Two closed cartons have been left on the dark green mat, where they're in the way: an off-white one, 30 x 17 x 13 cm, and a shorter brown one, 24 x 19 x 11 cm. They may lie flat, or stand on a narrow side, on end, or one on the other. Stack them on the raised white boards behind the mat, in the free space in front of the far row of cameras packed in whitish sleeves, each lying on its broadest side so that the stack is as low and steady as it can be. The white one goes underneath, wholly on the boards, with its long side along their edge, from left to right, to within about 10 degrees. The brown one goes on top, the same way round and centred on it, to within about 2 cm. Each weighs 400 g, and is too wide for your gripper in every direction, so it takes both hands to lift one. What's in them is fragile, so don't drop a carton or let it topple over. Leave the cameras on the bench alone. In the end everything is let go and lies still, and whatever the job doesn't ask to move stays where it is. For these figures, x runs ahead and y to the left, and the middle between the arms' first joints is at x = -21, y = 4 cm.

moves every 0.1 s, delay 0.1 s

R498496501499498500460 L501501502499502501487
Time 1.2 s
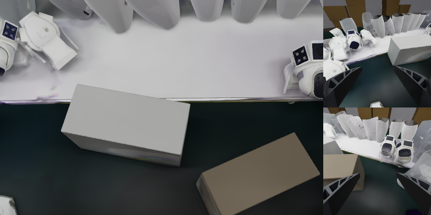C568 R601662278473558577594497534089e595594160 L392660281529556577593501464090e426645177

R496493503497496501460 L503502503499504501487
R489484508493491502460 L508506509497510502493e470486496
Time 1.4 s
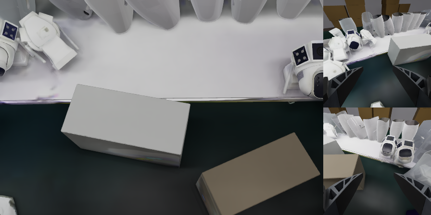C568 R600661279471559575593499537056e596594161 L392660282531557576592501462078e424644177

R483477512490486503460 L511509513496515503500e456480498
R473475518489482504466 L514515516493520506500
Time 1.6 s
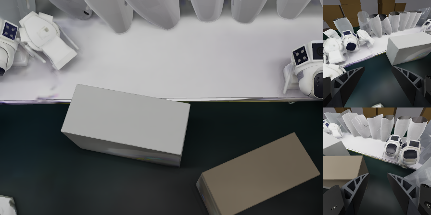C568 R596657281462564567589505546027e600592166 L395661285537560571588502452078e417641177

R466477522487480505482 L515516520493522506500
R458486524486478505500 L518515524494523506500
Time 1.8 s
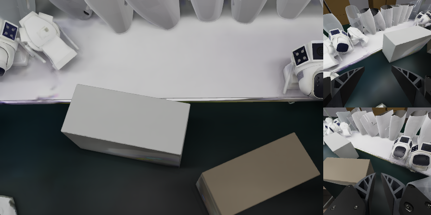C568 R589652284450568554581514557008e607590175 L398665288545565561579502439078e407638181

R453495524486478504500 L517515526494523506500e446470534
R448508523486479505500 L518514526493523506500e445463539
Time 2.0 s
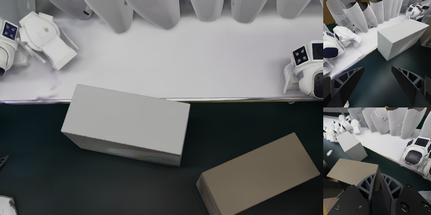C568 R579651288441571538571523567008e613589188 L402668294552568551568503427077e397633188

R445515523486479505500 L516517523492523508500
R446525519486481504500 L517516525494522507500
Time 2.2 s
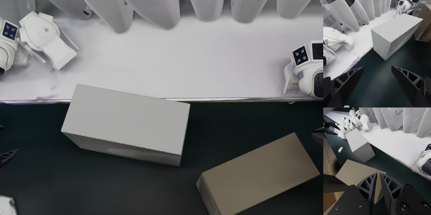C568 R568654293434572522559532574008e617588204 L406672298556574537555501416077e388627197

R447529517488482504500 L517513527494522506500e471466561
R449535514488484504500 L517512528494522506500e480469566
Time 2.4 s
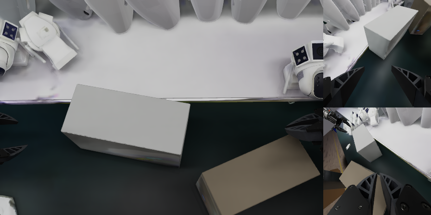C568 R557659297430571507548540578008e617588220 L411676303559577524540498409077e382621209

R450537514489485504500 L512512528495522508500
R451540512490486503500 L516510531496522507500
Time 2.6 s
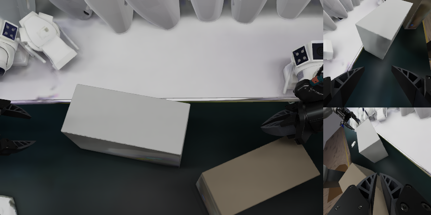C568 R547666299428569494538548579008e614590235 L412681306557582509525494403077e381619222

R452541512490486503500 L522508534496522505500
R453542510490487503500 L526508532496521504500e520482569
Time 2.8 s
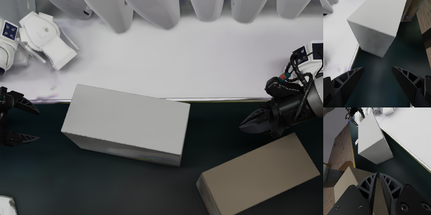C568 R537674302427566482529554579008e607593249 L417684311555584497509490401077e384619235

R455542510491488502500 L523508529496521505500
R461536506493490502500 L518507523497518505500
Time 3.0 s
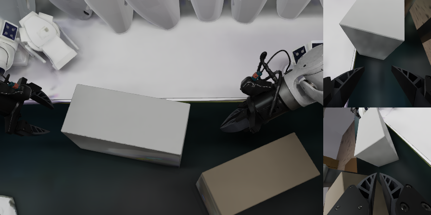C568 R527682304428563471521560577008e597599260 L421688315551585485494486401077e389615248

R467529505494492501500 L518505519497515505500
R479519503496496500500 L513505510498509503500
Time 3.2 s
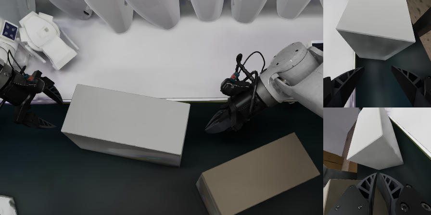C568 R521688304429561464516564576008e589603267 L425689319547586477484483403077e394612257

R485512502 L511503505500504502500
R495506501 L505502501
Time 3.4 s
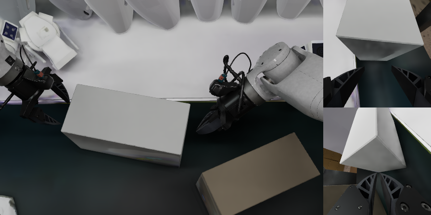C568 R517691305430561463515564575008e585605269 L427690320545586476481483403077e396611260

R498502500 L502501500e500495503
Le500495503
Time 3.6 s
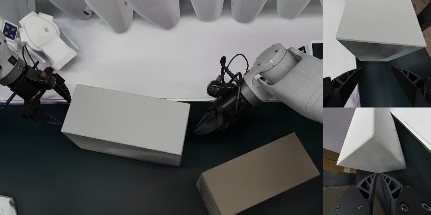C568 R517691305430561462515564575008e584606270 L428690320545586476481483403077e396610261

L498499501
hold
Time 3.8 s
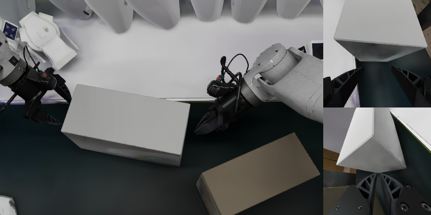C568 R517691305430561462515564575008e584606270 L428690320544586476481483403077e396609261

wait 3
R494500502 L506499500
R489499504 L511499498
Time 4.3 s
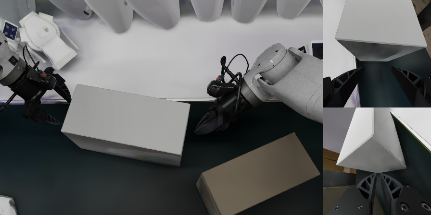C568 R516691305430561463515564575008e584606270 L428690320544586476481483403077e396609261

R484499504 L516500497
R483499504 L517501496
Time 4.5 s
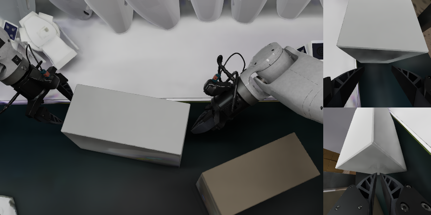C568 R513691306430560463515564575008e582606271 L431690320544586476481483403077e396609261

R484498503500499501500 L517500495499501499500e499493503
R486496502500499502500 L516499495e500492504
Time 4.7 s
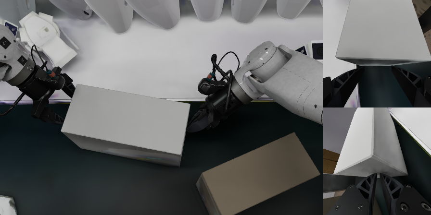C568 R510691306430560462515564575008e581607272 L435690319545586476480483403077e395609261

R487494501500499503500 L513497498500502499500
R483492501501499504500 L518496498500503496500
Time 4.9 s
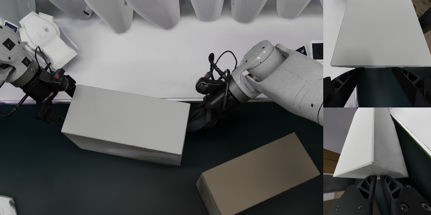C568 R510691307430560462515565575008e580607272 L435690319544586475481482403077e395608261

R484488501501499504500 L518492499500502496500
R484484500501499504500 L518488499500502496500
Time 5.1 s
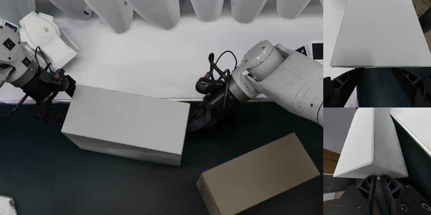C568 R510691307430560462515564575008e580607272 L435690319544586476481482403077e395607261

R485479500501499504500 L518483499500503496500e498488504
R485475501501499504500 L518481499500503496500e498485504
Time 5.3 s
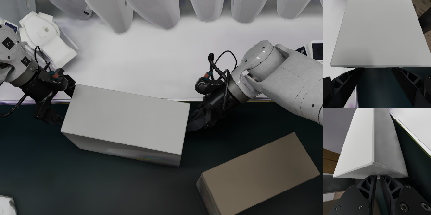C568 R510689306430560462515564575007e581606272 L435688318544586475481482404077e394605261

R485479502501499504500 L517485500501503496500
R485485501500499504500 L518491499500502496500
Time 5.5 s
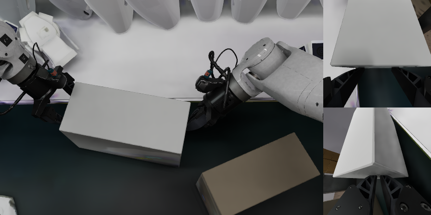C568 R510687307430561463515564576007e582605271 L435686319544586476480483403077e394604261

R485488500500499504500 L518495497500502496500
R485488500500499504500 L518495497500502496500
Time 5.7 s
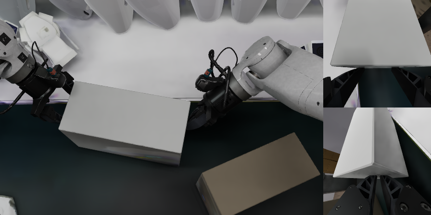C568 R510687307430561463515564575007e582605271 L435686319544586476481483403077e393603261

R485489501500499504500 L518495498500502496500
R485489501500499504500 L518495498499502496500
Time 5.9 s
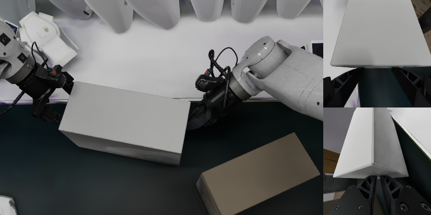C568 R510687307430561462515564575007e582605272 L435685319544586476481483403077e393603261

R485489500501499504500 L518495498499502496500
R485489500501499504500 L518495498500502496500
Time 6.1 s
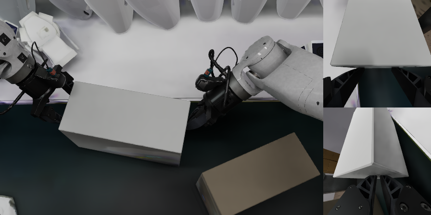C568 R510687307430561463516564575007e582605271 L435685319544586476481483403077e393603261

R485488500500499505500 L518495498500503496500
R485488501500499505500 L518495498500503496500
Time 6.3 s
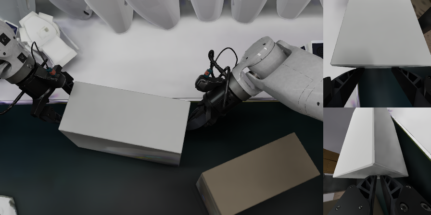C568 R510687306430561463515564575007e582605271 L435685319544586476481483403077e393603261

R485488501500499504500 L518495498499502496500
R485489501501499504500 L518495498499502496500
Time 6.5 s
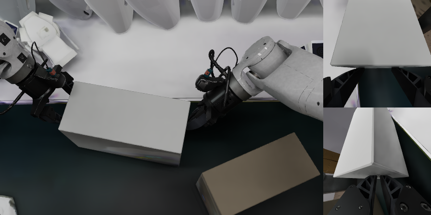C568 R510687306430561462515564575007e582605271 L435685319544586476481483403077e393603261

R485489501501499504500 L518496498500502496500
R485489501501499504500 L518496498500502496500
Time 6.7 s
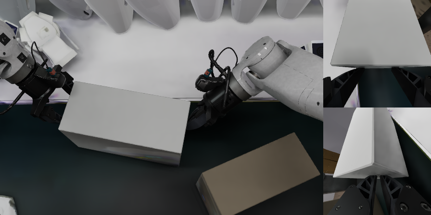C568 R510687307430561463516564575007e582605271 L435685319544586476481483403077e393603261

R485488500500499504500 L518495498500503496500
R485488500500499505500 L518495498499503496500
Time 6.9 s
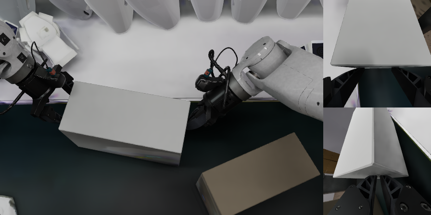C568 R510687307430561463516564575007e582605271 L435685319545586476481483403077e393603261

R485488500500499505500 L518495498499502496500
R486489501501499504500 L518496498500502496500
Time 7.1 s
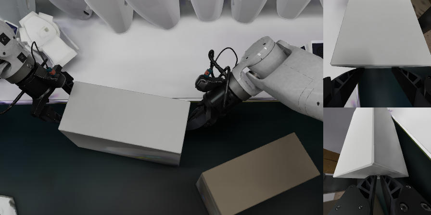C568 R510687306430561462515564575007e582605271 L435685319544586475480483403077e394603261

R486489501501499504500 L518495498500502496500
R485488501500499504500 L518495498500502496500
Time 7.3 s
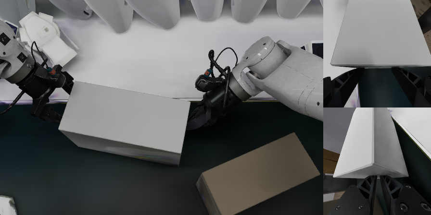C568 R510687307430561463516564575007e582605271 L435685319545586476481483403077e393603261

R485488501500499504500 L518495498500502497500
R486483501501499504500 L518490498499502497500
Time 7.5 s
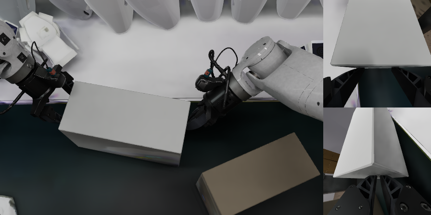C568 R510687307430561463516564575007e582604271 L435685319544586476481483403077e393603261

R486477501501499504500 L518484498500503496500
R489466507505498504500 L520473502504503495500
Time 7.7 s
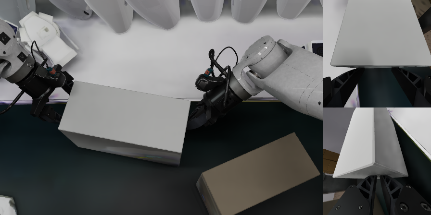C568 R510685306430561463516564575007e583603271 L435684319544586476481483403077e393602261

R492457514509498503500 L523464507508502494500
R496457523517497500500 L527464512516501492500
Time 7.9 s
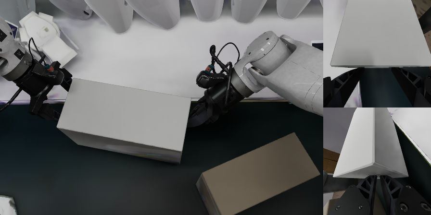C568 R511679309431564466516560579007e586599270 L436678321545587481481488403077e390600258

R497462526522496499500 L529469513521501491500e478486477
R495467524524495500500 L529477512522501492500e480491476
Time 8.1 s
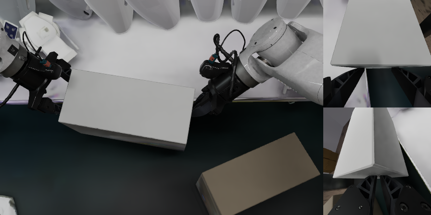C568 R514674315434571475517546587007e589595269 L438673325548588496483505402077e386598254

R495472523524494501500 L530482511522501492500
R495477522523494501500 L532487510522502491500
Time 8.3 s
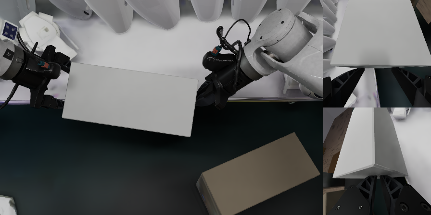C568 R515671320436575484516533593007e592592267 L440671329550586508485517403077e383596250

R494480522523494501500 L532490509522502491500
R494484521523494501500 L534493509522502492500
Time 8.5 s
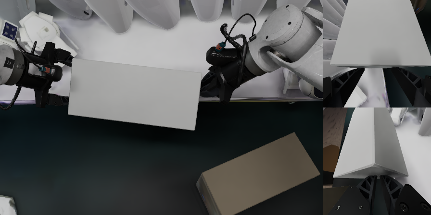C568 R518669327438579498514513598007e595590265 L443669334552581527488538408077e380596245

R494487520523494501500 L536495509522502492500
R493491520523494501500 L537498508522503492500
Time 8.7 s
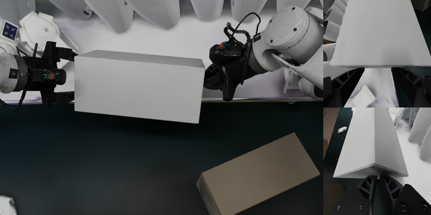C568 R521668333440579511512495599007e597589263 L445669339553574541491554416077e379597242

R492493519523493501500 L538501507522503493500
R492498517522493502500 L540505506521503493500
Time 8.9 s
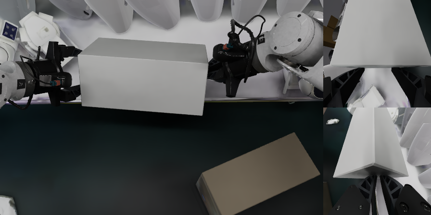C568 R523667339441577523509478597007e599589261 L447669343553564555493568427077e378599240

R492502517522494502500 L542507506521504493500
R492506517522494502500 L543512507521504493500e513532507
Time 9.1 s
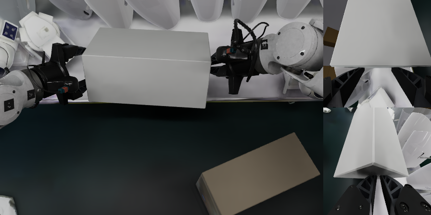C568 R526669345441573535508462592007e600591259 L450670348553553566495580440077e379603240

R489507516522492502500 L542515508521503493500e518538509
R490512518522493502500 L543521508520503493500
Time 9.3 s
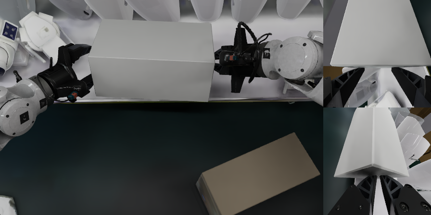C568 R528671350441567546505446584007e600593259 L452673352552540575497589454077e382609242

R489516520522493503500 L544523510520503494500
R486522516519493503500 L542528509518503495500
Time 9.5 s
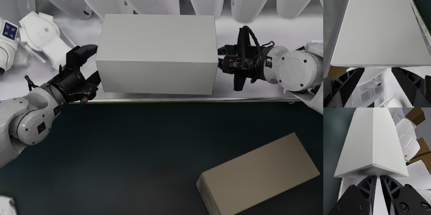C568 R531675356440558555503433574007e599597259 L455677357551527581498595469077e388616245

R484525513515493503500 L541531506515504495500
R480522506507494503500 L537527500507505496500
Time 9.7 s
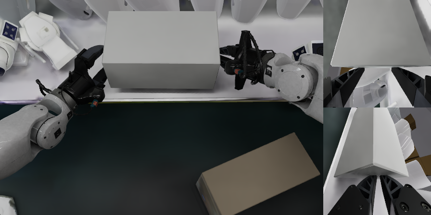C568 R533681361439551561502424565007e597601261 L457683361550516585499598482077e394623248

R478517501501495503500 L535522496500505496500
R475509498501495504500 L529513494499505497500
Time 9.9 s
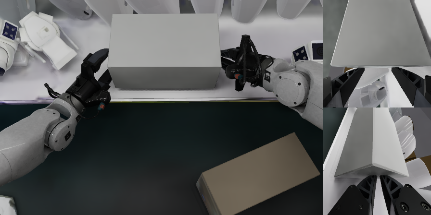C568 R534686362440551562502424565007e594604262 L458689362550516585499598482077e399627250

R476507496501495503500 L527510492500505497500
R477503495500495503500 L524506492500505497500e511510500
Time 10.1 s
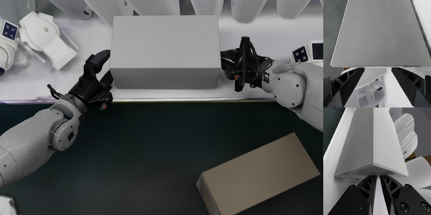C568 R534688363440550562502423564007e593606263 L458691363549516586499598483077e401629250

R479501495500496503500 L523504492499505497500
R478497495500496503500 L522501493499505497500
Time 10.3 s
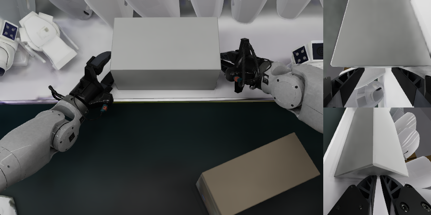C568 R534689363440550562502423564007e592606263 L458692362550516585500598482077e402630250

R477497495500496503500 L523500492500505497500
R477497495500496503500 L523499492500505498500
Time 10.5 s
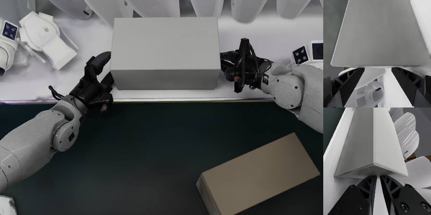C568 R534689363440550562502423564007e592607263 L458692363550515585500598483077e402630250

R478497495500496503500 L523499492499505498500
R478497494499495502500 L523499492499505498500
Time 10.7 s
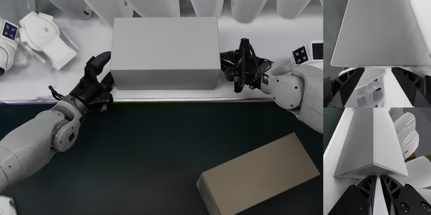C568 R534689363440550562503423564007e592607263 L458692363550515585500598483077e402630250

R478497494499495502500 L523499492499505498500
R478497494500496503500 L523499492499504498500
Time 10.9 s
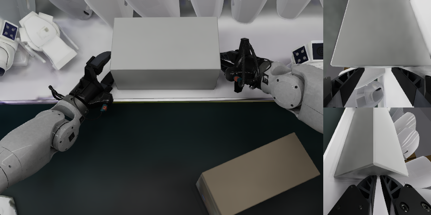C568 R534689363440550562502423564007e592607263 L458692363550515585500598483077e402630250

R478497494500496503500 L523499492499504498500
R478497494500496503500 L523499491500505497500
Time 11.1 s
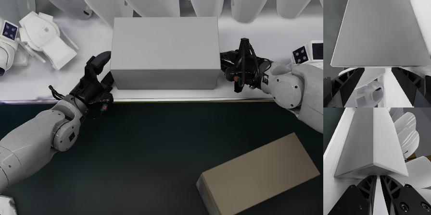C568 R534689363440550562502423564007e592607263 L458692363549516586500598482077e402630250

R478497494500496503500 L523499491500505497500
R478497494500495503500 L523499491499505497500
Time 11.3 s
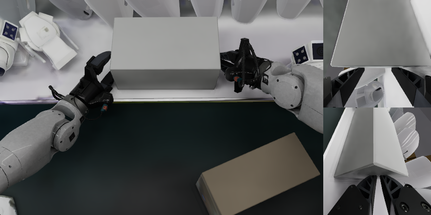C568 R534689363440550562503423564007e592607263 L458692363550515585500598483077e402630250

R478497494499495502500 L523499492499505498500
R478497494499496502500 L523499492499505498500
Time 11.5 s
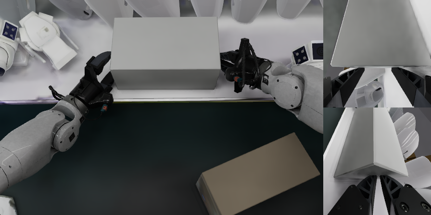C568 R534689363440550562502423564007e592607264 L458692363550515585500598483077e402630250

R478497494500496503500 L523499492499505498500
R477497494500496503500 L523499491499505497500
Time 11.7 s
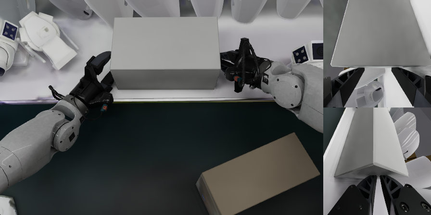C568 R534689363440550562502423564007e592607264 L458692363550515585500598483077e402630250

R477497494500496503500 L523499491500505497500
R478497494500495503500 L523499491500505498500
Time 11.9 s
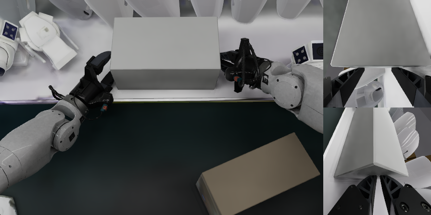C568 R534689363440550562503423564007e592607264 L458692363550515585500598483077e402630250

R478497494500495503500 L523499491499505498500
R478497494500496502500 L523499492499505498500
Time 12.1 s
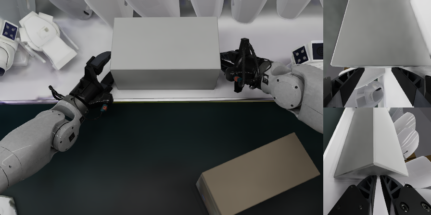C568 R534689363440550562503423564007e592607264 L458692363550515585500598483077e402630250

R477497494500496502500 L523499492499505498500
R477496494499496503500 L523499492499505497500
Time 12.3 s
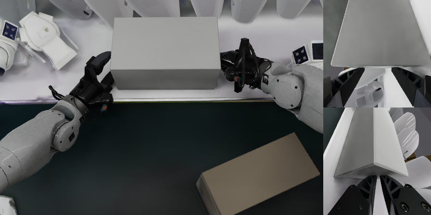C568 R534690363440550563502423564007e592607264 L458692363550515585500598483077e402630250

R477496494499495503500 L523499492500505497500
R477497494500495502500 L523499492500505498500
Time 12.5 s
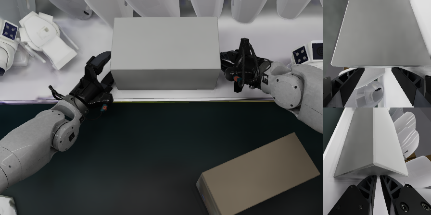C568 R534690363440550562503423564007e592607264 L458692363550515585500598483077e402630250

R478496494500495503500 L523499492499504498500
R478496494500496503500 L523499491499504498500
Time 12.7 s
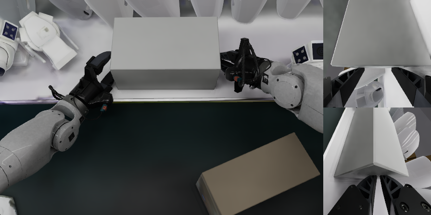C568 R534690363440550562502423564007e592607264 L458692363550515585500598483077e402630250

R477496494500496503500 L523499491499505497500
R477496494500496503500 L523499491500505497500
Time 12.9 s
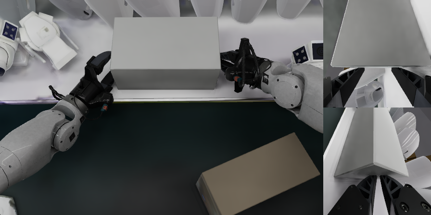C568 R534689363440550562502423564007e592607264 L459692363550515585500598482077e402630250

R477496494500496503500 L522499491500505498500
R477496494500496503500 L523499492499505498500
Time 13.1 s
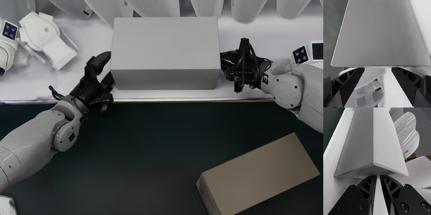C568 R534689363440550562502423564007e592607264 L458692363550515585500598483077e402630250

R478496494500495503500 L523499492499505498500
R485497495500497502500 L515499494500503498500
R492498497500498501500 L507500497500502499500
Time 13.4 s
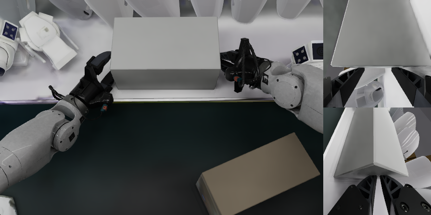C568 R534690363440550562502423564007e592607264 L458692363550515585500598483077e402630250

R500499498500499501500 L500500499500501500500
R507499499500500500500 L492500501500500500500
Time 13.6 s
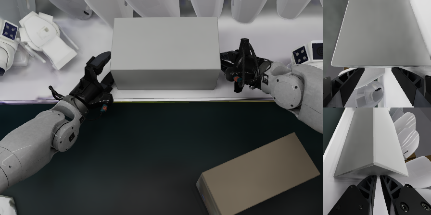C568 R534689363439550562502423564007e592607263 L458692362550515585500598483077e402630250

R516497498 L484499497
R524496495 L476498495
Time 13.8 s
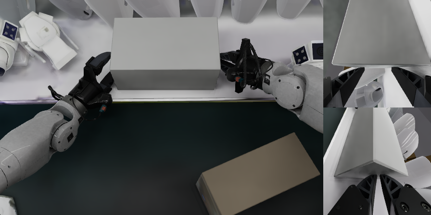C568 R537689363439550562503423564007e593606262 L456692362551515585500599483077e401629250

R522495493 L478499488496499500500
R518495491499499499500 L483500483492499498500
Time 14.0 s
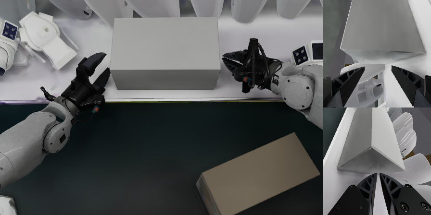C568 R542688361440550562503423564007e595605261 L451692360550517585500598481077e397628248

R518491485495497499500 L489500472483499496500
R523488480491497498500 L493501463476499494500
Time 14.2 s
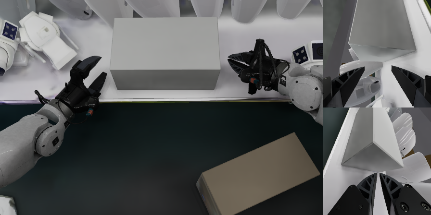C568 R545687358439553559500426567007e598603259 L449693355550525583503595469077e392624244

R525485478490497498500 L499497459475499493500e471477473
R523485476490496498500 L503498458474498493500e477480475
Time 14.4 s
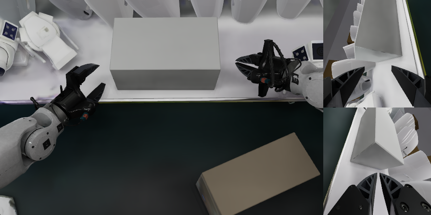C568 R550684354438558553498431572007e602599256 L449692347551538577509587452077e386619239

R522487474490496498500 L509498457474498493500
R521487473490496498500 L512499457474499493500
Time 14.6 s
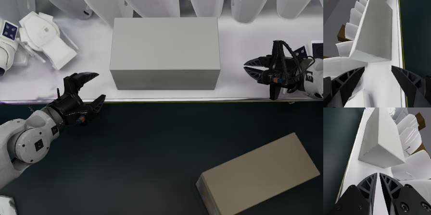C568 R554681348438563547494437577007e605596253 L451693338552550569515575435077e382615235

R520490472489496498500 L516498458474499493500
R520491472489496498500 L518497459475498494500
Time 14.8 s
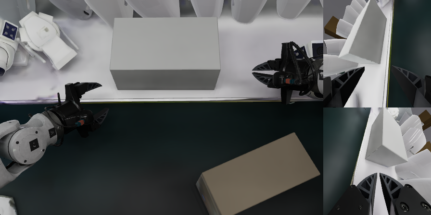C568 R559679343437567539491444582007e607593250 L454693328554560559519559422077e380612233

R520493471489496498500 L522496460475499493500
R520494471488496498500 L523497459475499493500
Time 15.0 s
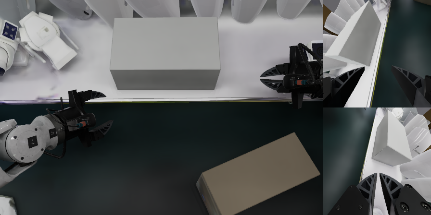C568 R563678336437572531487451586007e608592247 L459693319557567547523542412077e379610232

R519497470488495498500 L524497460475498493500e501504497
R520498471488496497500 L527497459474499493500e503508499
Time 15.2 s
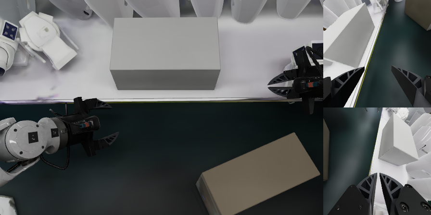C568 R566677330437575522483460590007e610590246 L463692311560572535526524407077e379610232

R521501470488496497500 L531499457474499492500
R520502471488496498500 L533499458474499492500
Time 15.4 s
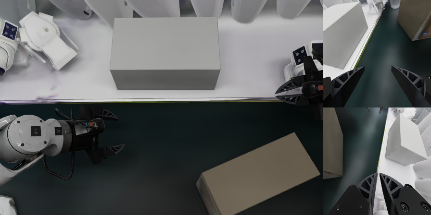C568 R570677323438578512479468592007e610589245 L469692303564574522528504404077e380612232

R520506470488496497500 L534499458474499493500
R519507471488496497500 L535498459474499493500
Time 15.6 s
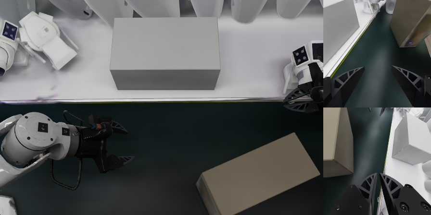C568 R575678317440580503475477594007e610589245 L476693293568573508529483406077e381614234

R517509470487496498500 L537499460474499492500
R516512470487496497500 L538500459474498492500e517526503
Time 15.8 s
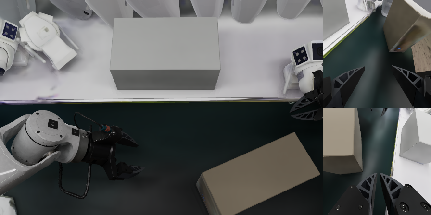C568 R578679311441580494472487595007e610589245 L483692286572569495529464411077e384618235

R515515470488495497500 L540501457473498493500e520530501
R514516470488495498500 L542500458473499492500
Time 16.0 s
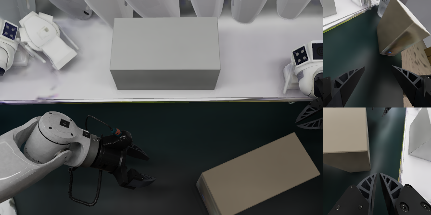C568 R581682305443581485468496595007e609590246 L491692277575564484528446421077e388623236

R512518470487496497500 L543500461474499492500
R510519471487496497500 L544501463474498493500
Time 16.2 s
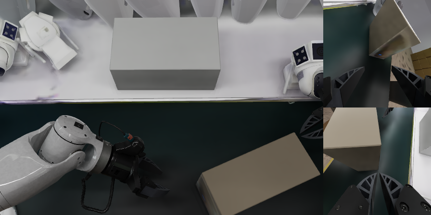C568 R584686298445580475465505594007e608592248 L500691270579555473525431432077e392629237

R504518476489496498500 L538502469478499494500
R501516480491496498500 L532503476481500495500
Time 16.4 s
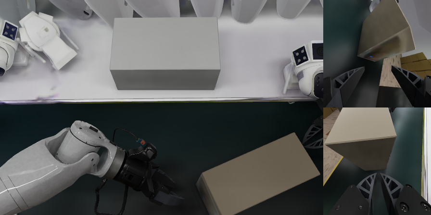C568 R585689293447579467463513592007e607593250 L508692263582546466522419445077e397634237

R497511488495498499500e495498509 L523503486489500497500
R496506493e498495505 L517502492496500498500
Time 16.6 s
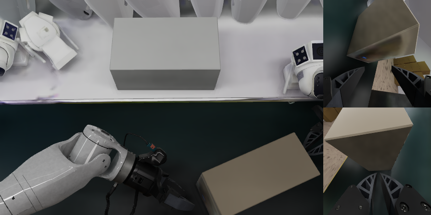C568 R584692291448577464462517591007e606594252 L513692261583540462520414453077e401637238

R499502496 L508501496e502498507
R500501498 L503501497e499496507
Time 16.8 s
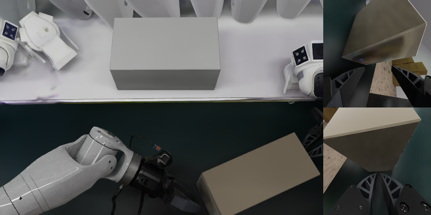C568 R584692290448577463461517591007e605593252 L515692260584538462519413454077e402638239

L498502500
hold
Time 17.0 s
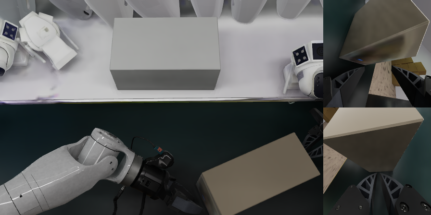C568 R584692290448578463461517591007e605593252 L515692260584539462519414454077e402637240

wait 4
R494500497 L505500502
R489500494 L511500504
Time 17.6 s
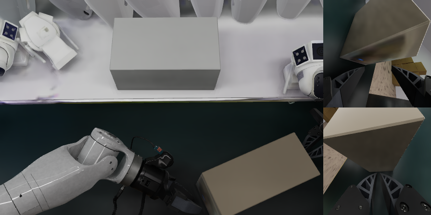C568 R584693290449578463462518591007e606593252 L515693260584539462520414454077e403637240

R485500492 L516499505
R484500492 L517499506e512500514
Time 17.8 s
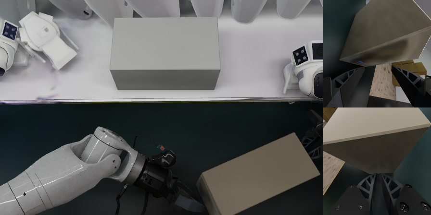C568 R581693288449578463462518591007e606592251 L518693261584539462520414454077e405638242

R485499493 L514497505e508497515
R487499495500499502500 L510496505501500499500
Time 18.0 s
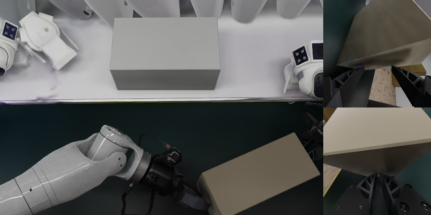C568 R578693287449578463461518591007e607591250 L521693262584539462519413454077e406638244

R488499496 L508494506
R486498496500499503500e498495504 L510491506501499497500
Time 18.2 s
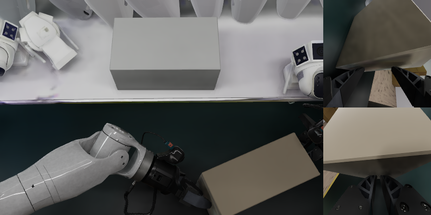C568 R577693286449578463462517591007e607591249 L522693262583539461520413454077e407638245

R486495496499498504500e498493504 L510487506502499496500
R487491496499498504500 L509483506502499496500e498493509
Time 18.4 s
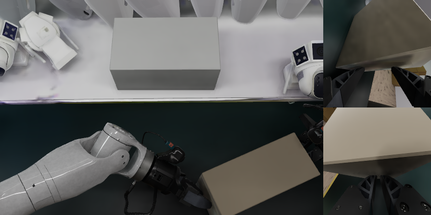C568 R578692286449578463461518591007e607590250 L522692262583539461519413454077e406637245

R486486498500499504500 L509479507502499497500e496491510
R486484498500499504500 L508476508502499497500
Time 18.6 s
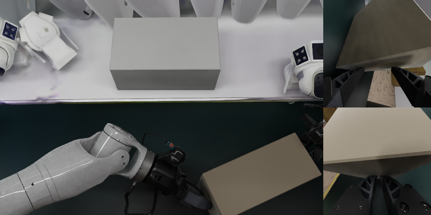C568 R577690286449578464462517591007e608589249 L522691262583539461519413454077e406636246

R486489497499498503500 L508481508502499496500
R486495497499499503500 L508486509502498496500
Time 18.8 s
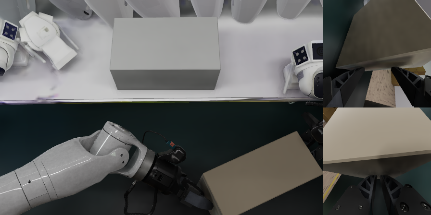C568 R577688286449578463461517591007e608588248 L522689262583539460519413455077e405635247

R487497497499499504500 L508488509502498496500
R487498497499498504500 L508488509502498496500
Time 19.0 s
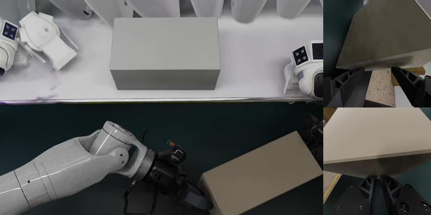C568 R577688286449578463461518591007e608588248 L522689262583539460519413455077e405635247

R487498497500499504500 L508488509502498497500
R487497498500499503500 L508488509502498497500
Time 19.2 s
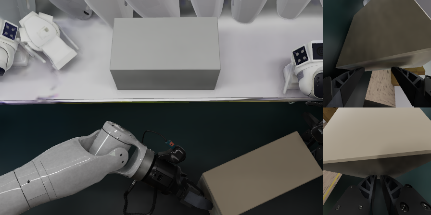C568 R577688286449578463461517591007e608588248 L522689262583539461520413454077e405635247

R487497497499499503500 L509488509502498496500
R486497497499498503500 L508489508502498496500
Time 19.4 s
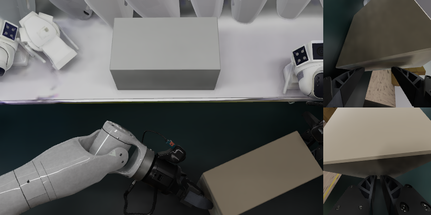C568 R577688286449578464462517591007e608588248 L522688262583539461520413454077e405635247

R486498497499498504500 L508489508502498496500
R487498497499499504500 L508489509502499496500
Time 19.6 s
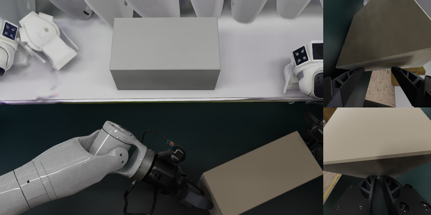C568 R577688286449578463461518590007e608588248 L522688262583539461520413455077e405635247

R487498498500499504500 L509489509502499496500
R487497498500499503500 L509489509502498496500
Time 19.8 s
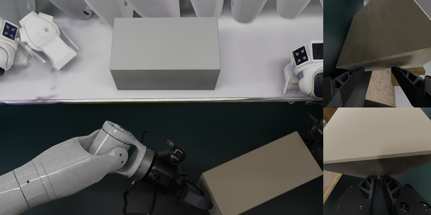C568 R577688286449578463461517591007e608588248 L522689262583539461519413454077e405635247

R487497498499499503500 L510489507502498497500
R487497497499499503500 L509489507502498497500
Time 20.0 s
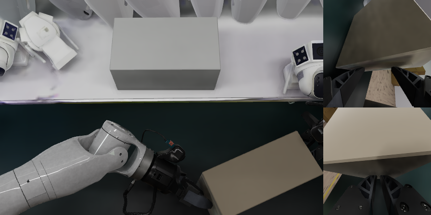C568 R577688286449578463461517591007e608588248 L522688262583539461519413454077e405635247

R487497497499499504500 L509489508502498496500
R487497497500499504500 L508489508502498496500
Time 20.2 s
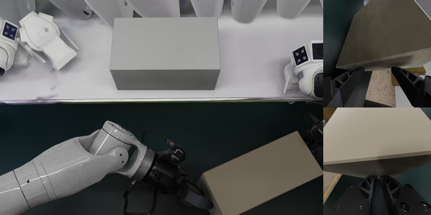C568 R577688286449578463461518591007e608588248 L522688262583539461520413454077e405635247

R486498498500499504500 L508489509502498496500
R487498498499498504500 L508489509502498496500
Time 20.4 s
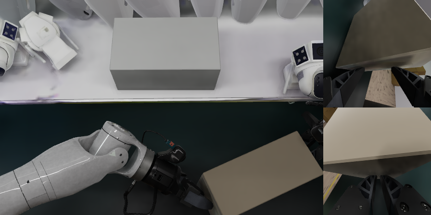C568 R577688286449578464462517591007e608588248 L522689262583539461520413454077e405635247

R487497497499498503500 L509489508502499496500
R487497498500499503500 L509489509502498496500
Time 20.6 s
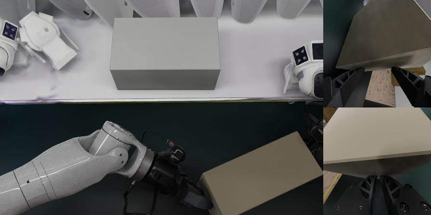C568 R577688286449578463461518590007e608588248 L522689262583539461519413454077e405635247

R487497498500499504500 L509489508502498496500
R487498497499499504500 L509489508502498496500
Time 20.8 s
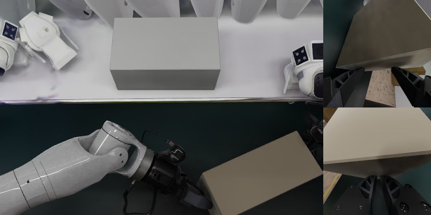C568 R577688286449578463461517591007e608588248 L522689262583539461519413454077e405635247

R487498497499499504500 L509489508502498496500
R487498498500499503500 L509489508502498497500
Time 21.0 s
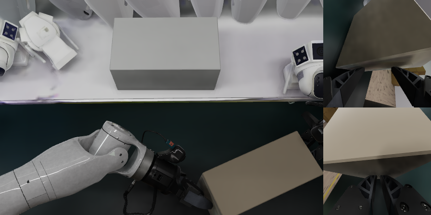C568 R577688286449578463461518590007e608588248 L522689262583539461519413454077e405635247

R487497498500499503500 L509489508502498497500
R487497497499499504500 L509488508502499496500
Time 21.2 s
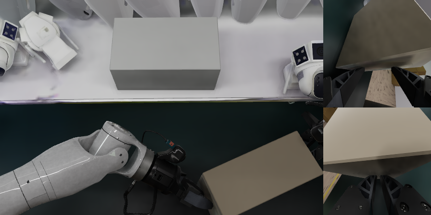C568 R577688286449578464462517591007e608588248 L522689262583540461520413454077e405635247

R487497496499498504500 L508488508502499496500
R487498497499499504500 L508489508502498496500
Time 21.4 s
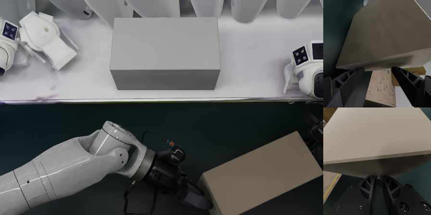C568 R577688286449578463461517591007e608588248 L522689262583539461519413454077e405635247

R487498498499499503500 L509489508502498496500
R487498498500499503500 L509489508502498496500
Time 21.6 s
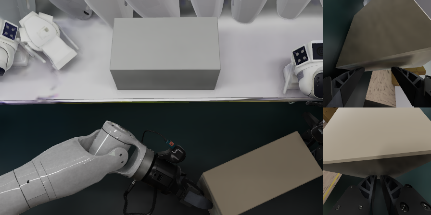C568 R577688286449578463461518591007e608588248 L522689262583539461519413454077e405635247

R487492498500499503500 L509483508502498496500
R487486497499499504500 L509477508502499496500
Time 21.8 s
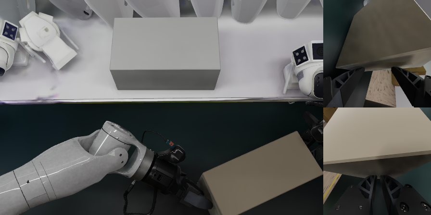C568 R577688286449578464462517591007e609587248 L522688262583539461519413454077e405635247

R485473501499498504500 L507463511502499496500
R483463505500499504500 L504453515502498496500
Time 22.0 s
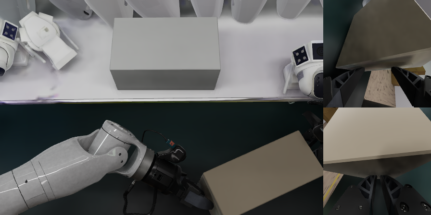C568 R577684286450578462461519590007e609586246 L522684262583539460519413455077e403634247

R478457515507501506500 L498449527508500498500e488475517
R475457520512502508500 L493449534513502501500e488467525
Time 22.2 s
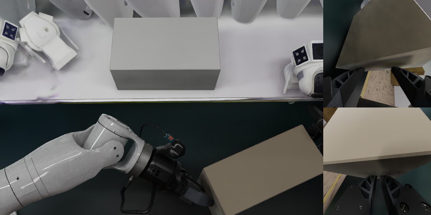C568 R576676289448578466462515591007e611584243 L520676265583541461520414453077e401630249

R472460524515502509500e507488481 L490451542518503502500
R471464525516503509500e506491483 L489456543519504502500
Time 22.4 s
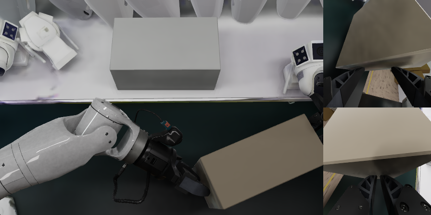C568 R572668295444579476464503593007e613582239 L516669272579549463522421443077e399624253

R470468525516503509500 L488458545520504502500
R469471525517502509500 L487460547521504501500e494462521
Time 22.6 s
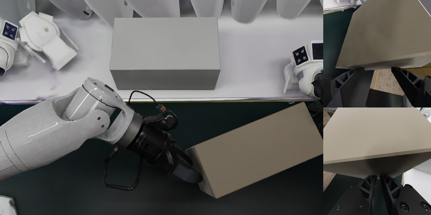C568 R569662301440579488468490594007e614580236 L512663280575557467524429433077e397618257

R467472527518502509500 L487463547521505501500e495459520
R466474528519502509500 L487465547521506501500
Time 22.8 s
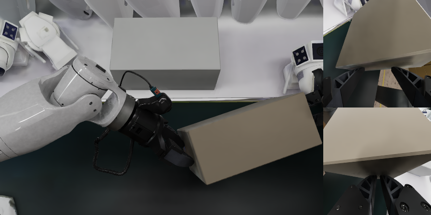C568 R565658307436577500472476593007e615581233 L507658289572564472524440423077e396611260

R465476528519502508500 L488468546521506501500
R464477528519502508500 L488470544521507500500
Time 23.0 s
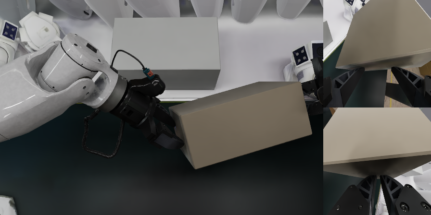C568 R560654314433573513477462590007e615581231 L502654298568570479523452415077e395604263

R462479527520501508500 L488473543522507500500e499467509
R461481527520501508500 L488475542522508500500e499469507
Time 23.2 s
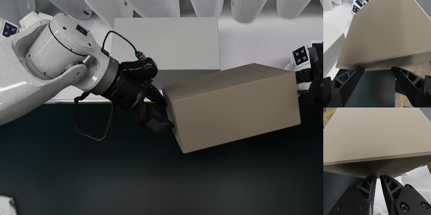C568 R556651322432568527482449584007e616582230 L497651308565575488521466408077e395598264

R459483525519501507500 L488477541521508500500
R458485526520500506500 L490479541521508500500
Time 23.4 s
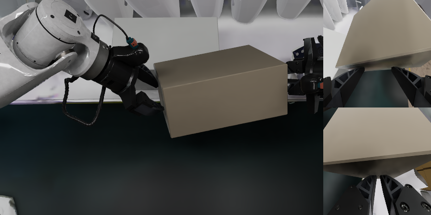C568 R552648329431561539488436576007e615582231 L492648318563578497518482403077e394593265

R456487526520499506500 L490483540521509500500
R455489525520500505500 L491485539520509499500
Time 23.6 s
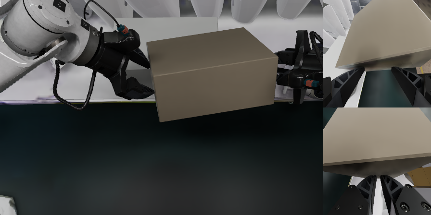C568 R547647337431552551492425566007e615582234 L487646328561579506514497401077e394591265

R454491525520500505500 L492489538520509499500
R452493525519499505500 L493493537520509499500
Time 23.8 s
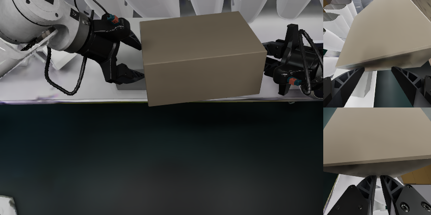C568 R542646344433542561496416554007e613583239 L482645338560578516510512401077e394589265

R452498525519499503500 L495497537520509498500e504512502
R452501526520499503500 L497500538520509497500e506516503
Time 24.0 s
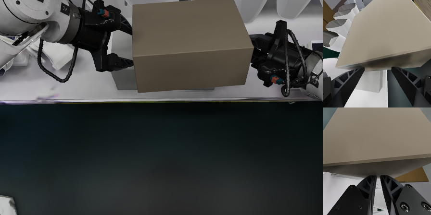C568 R537646351435532569499409541007e610584245 L476646348559576525505528404077e394591265

R453509525518498503500 L500509535517509496500
R454516524517498502500 L502514533516508496500
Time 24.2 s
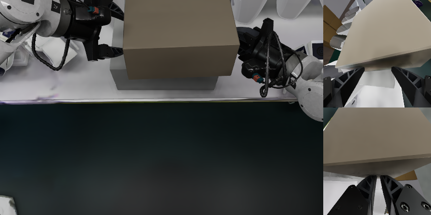C568 R534648356437524574501405531007e606587251 L473647355560573531502538407077e394593265

R458519517511497502500 L508517523511507496500
R461521510506496502500 L512520514506506497500
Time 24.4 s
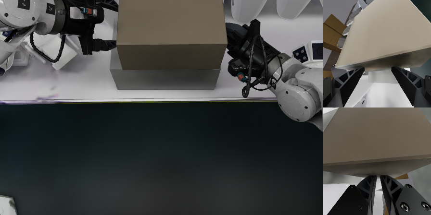C568 R529653363439515578501402519007e599592260 L468653363562569538499548412077e396596266

R468516504503495502500 L518515506503505496500
R471514499501494502500 L522512500501504496500
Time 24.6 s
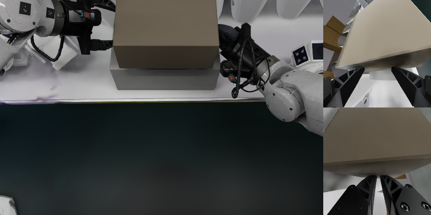C568 R527658366440513579501401517007e595596263 L466658366562569539499550413077e398598267

R475508496500495502500 L523507497501504496500
R477506494500495502500 L522504495501504497500e507511502
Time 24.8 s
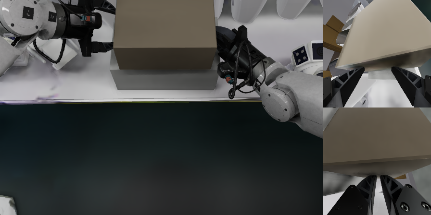C568 R527661367440513579501401517007e594598265 L466661367562569539499550413077e399600267

R478502495500495503500 L521500495501504497500e506509502
R480500495500495502500 L520498495500504496500
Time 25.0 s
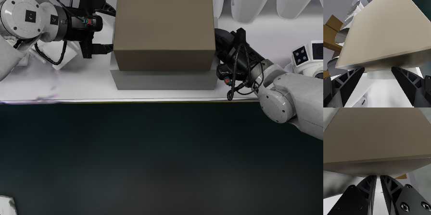C568 R527663367440513579501401517007e593599265 L466663367561569539499550414077e399601267

R480497495500496502500 L520495495501504497500
R481496494500496502500 L521494495501504497500
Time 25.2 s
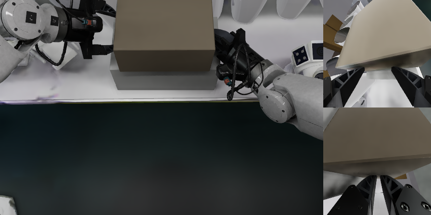C568 R526663367440513579501401517007e593599265 L466663367561569539499550414077e400601268

R481496494500496502500 L521494494500504497500
R481496494500496502500 L521493494500504497500
R481496494500496502500 L521493494500504497500
R481496494500496502500 L521493494500504497500
R481496494500496502500 L521493494501504497500
R481496494500496502500 L521493494501504497500
R487497496500497501500 L514495496500503498500
R494498498500498501500 L506497497500501499500
R501499498500499500500 L499499499
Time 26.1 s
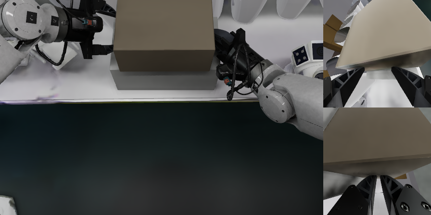C568 R526663367440513579501401517007e593599265 L466663367561569539499550413077e400601267

R508499500 L492500500500500500500
R517499497500500500540 L483498499
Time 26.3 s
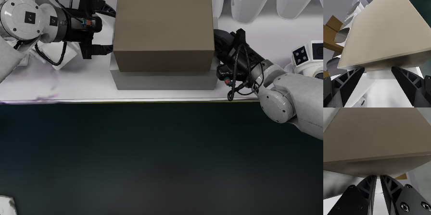C568 R527663366438513578501402517007e593599265 L465663367562568539499550414077e399601267

R525498494500501500540 L476495498
R527498488500501500540 L475490495
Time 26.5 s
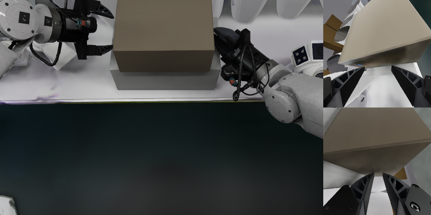C568 R532663366439513578501402517041e595598263 L460662366561569539499550413077e397600266

R526497485500500500535 L475487493
R529493470500500500523 L471479482
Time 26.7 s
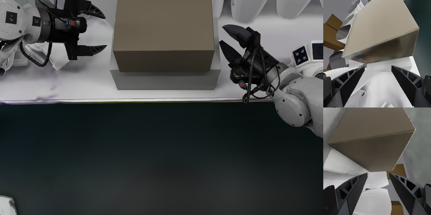C568 R537662363439513578501402517068e599597259 L455660365561569539499550413077e394599263

R532489457501501500509 L467472471e468493467
R526489456 L473472469e470494465
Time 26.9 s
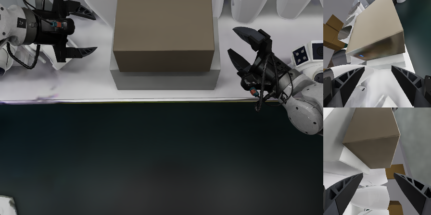C568 R544660354439513578500401516076e604595253 L448654359561569539499550413077e388598257

R516489461 L482478470
R507491473 L491486477
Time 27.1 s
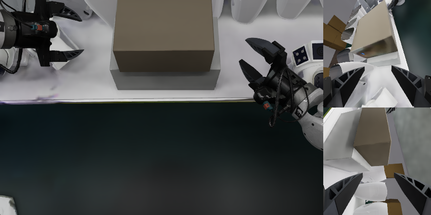C568 R547658346439513578500401516077e609593246 L445650353561569539499550414077e384596251

R505495483 L494491486
R501497493 L499496493
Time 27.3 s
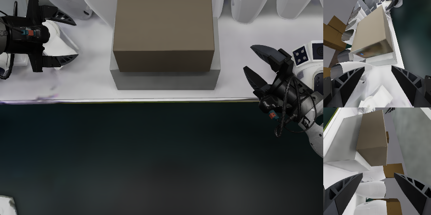C568 R548657343440513579501401517077e611592242 L443648350561569539499550414077e381595248

R501498498 L500498498
hold
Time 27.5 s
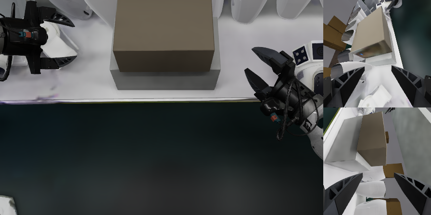C568 R548657342440513579501401517077e612591241 L443648349561569539499550414077e381595247

hold
hold
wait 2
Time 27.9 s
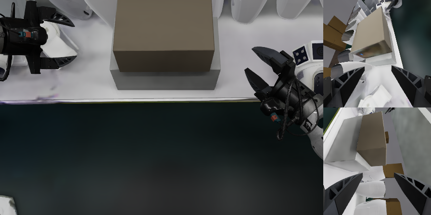C568 R548657342440513579501401517077e612591241 L443648349561569539499550414077e381595247

hold
hold
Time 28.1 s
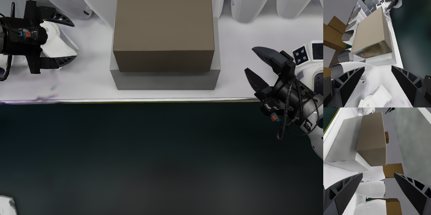C568 R548657342440513579501401517077e612591241 L443647349561569539499550414077e381595247

hold
hold
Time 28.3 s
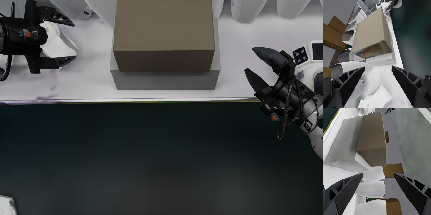C568 R548657342440513579501401517077e612591241 L443647349561569539499550414077e381595247

hold
hold
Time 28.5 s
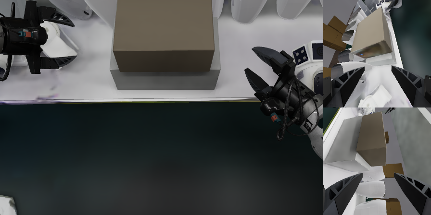C568 R548657342440513579501401517077e612591241 L443648349561569539499550414077e381595247

hold
hold
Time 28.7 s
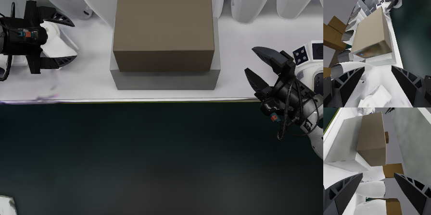C568 R548657342440513579501401517077e612591241 L443648349561569539499550414077e381595247

hold
hold
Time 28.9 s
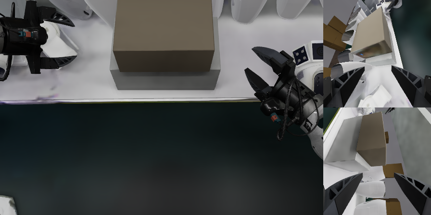C568 R548657342440513579501401517077e612591241 L443648349561569539499550414077e381595247

hold
hold
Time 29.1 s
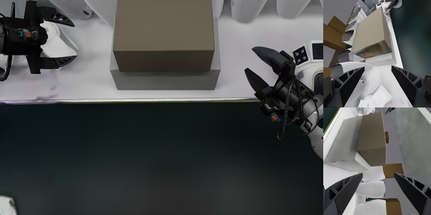C568 R548657342440513579501401517077e612591241 L443648349561569539499550414077e381595247

done
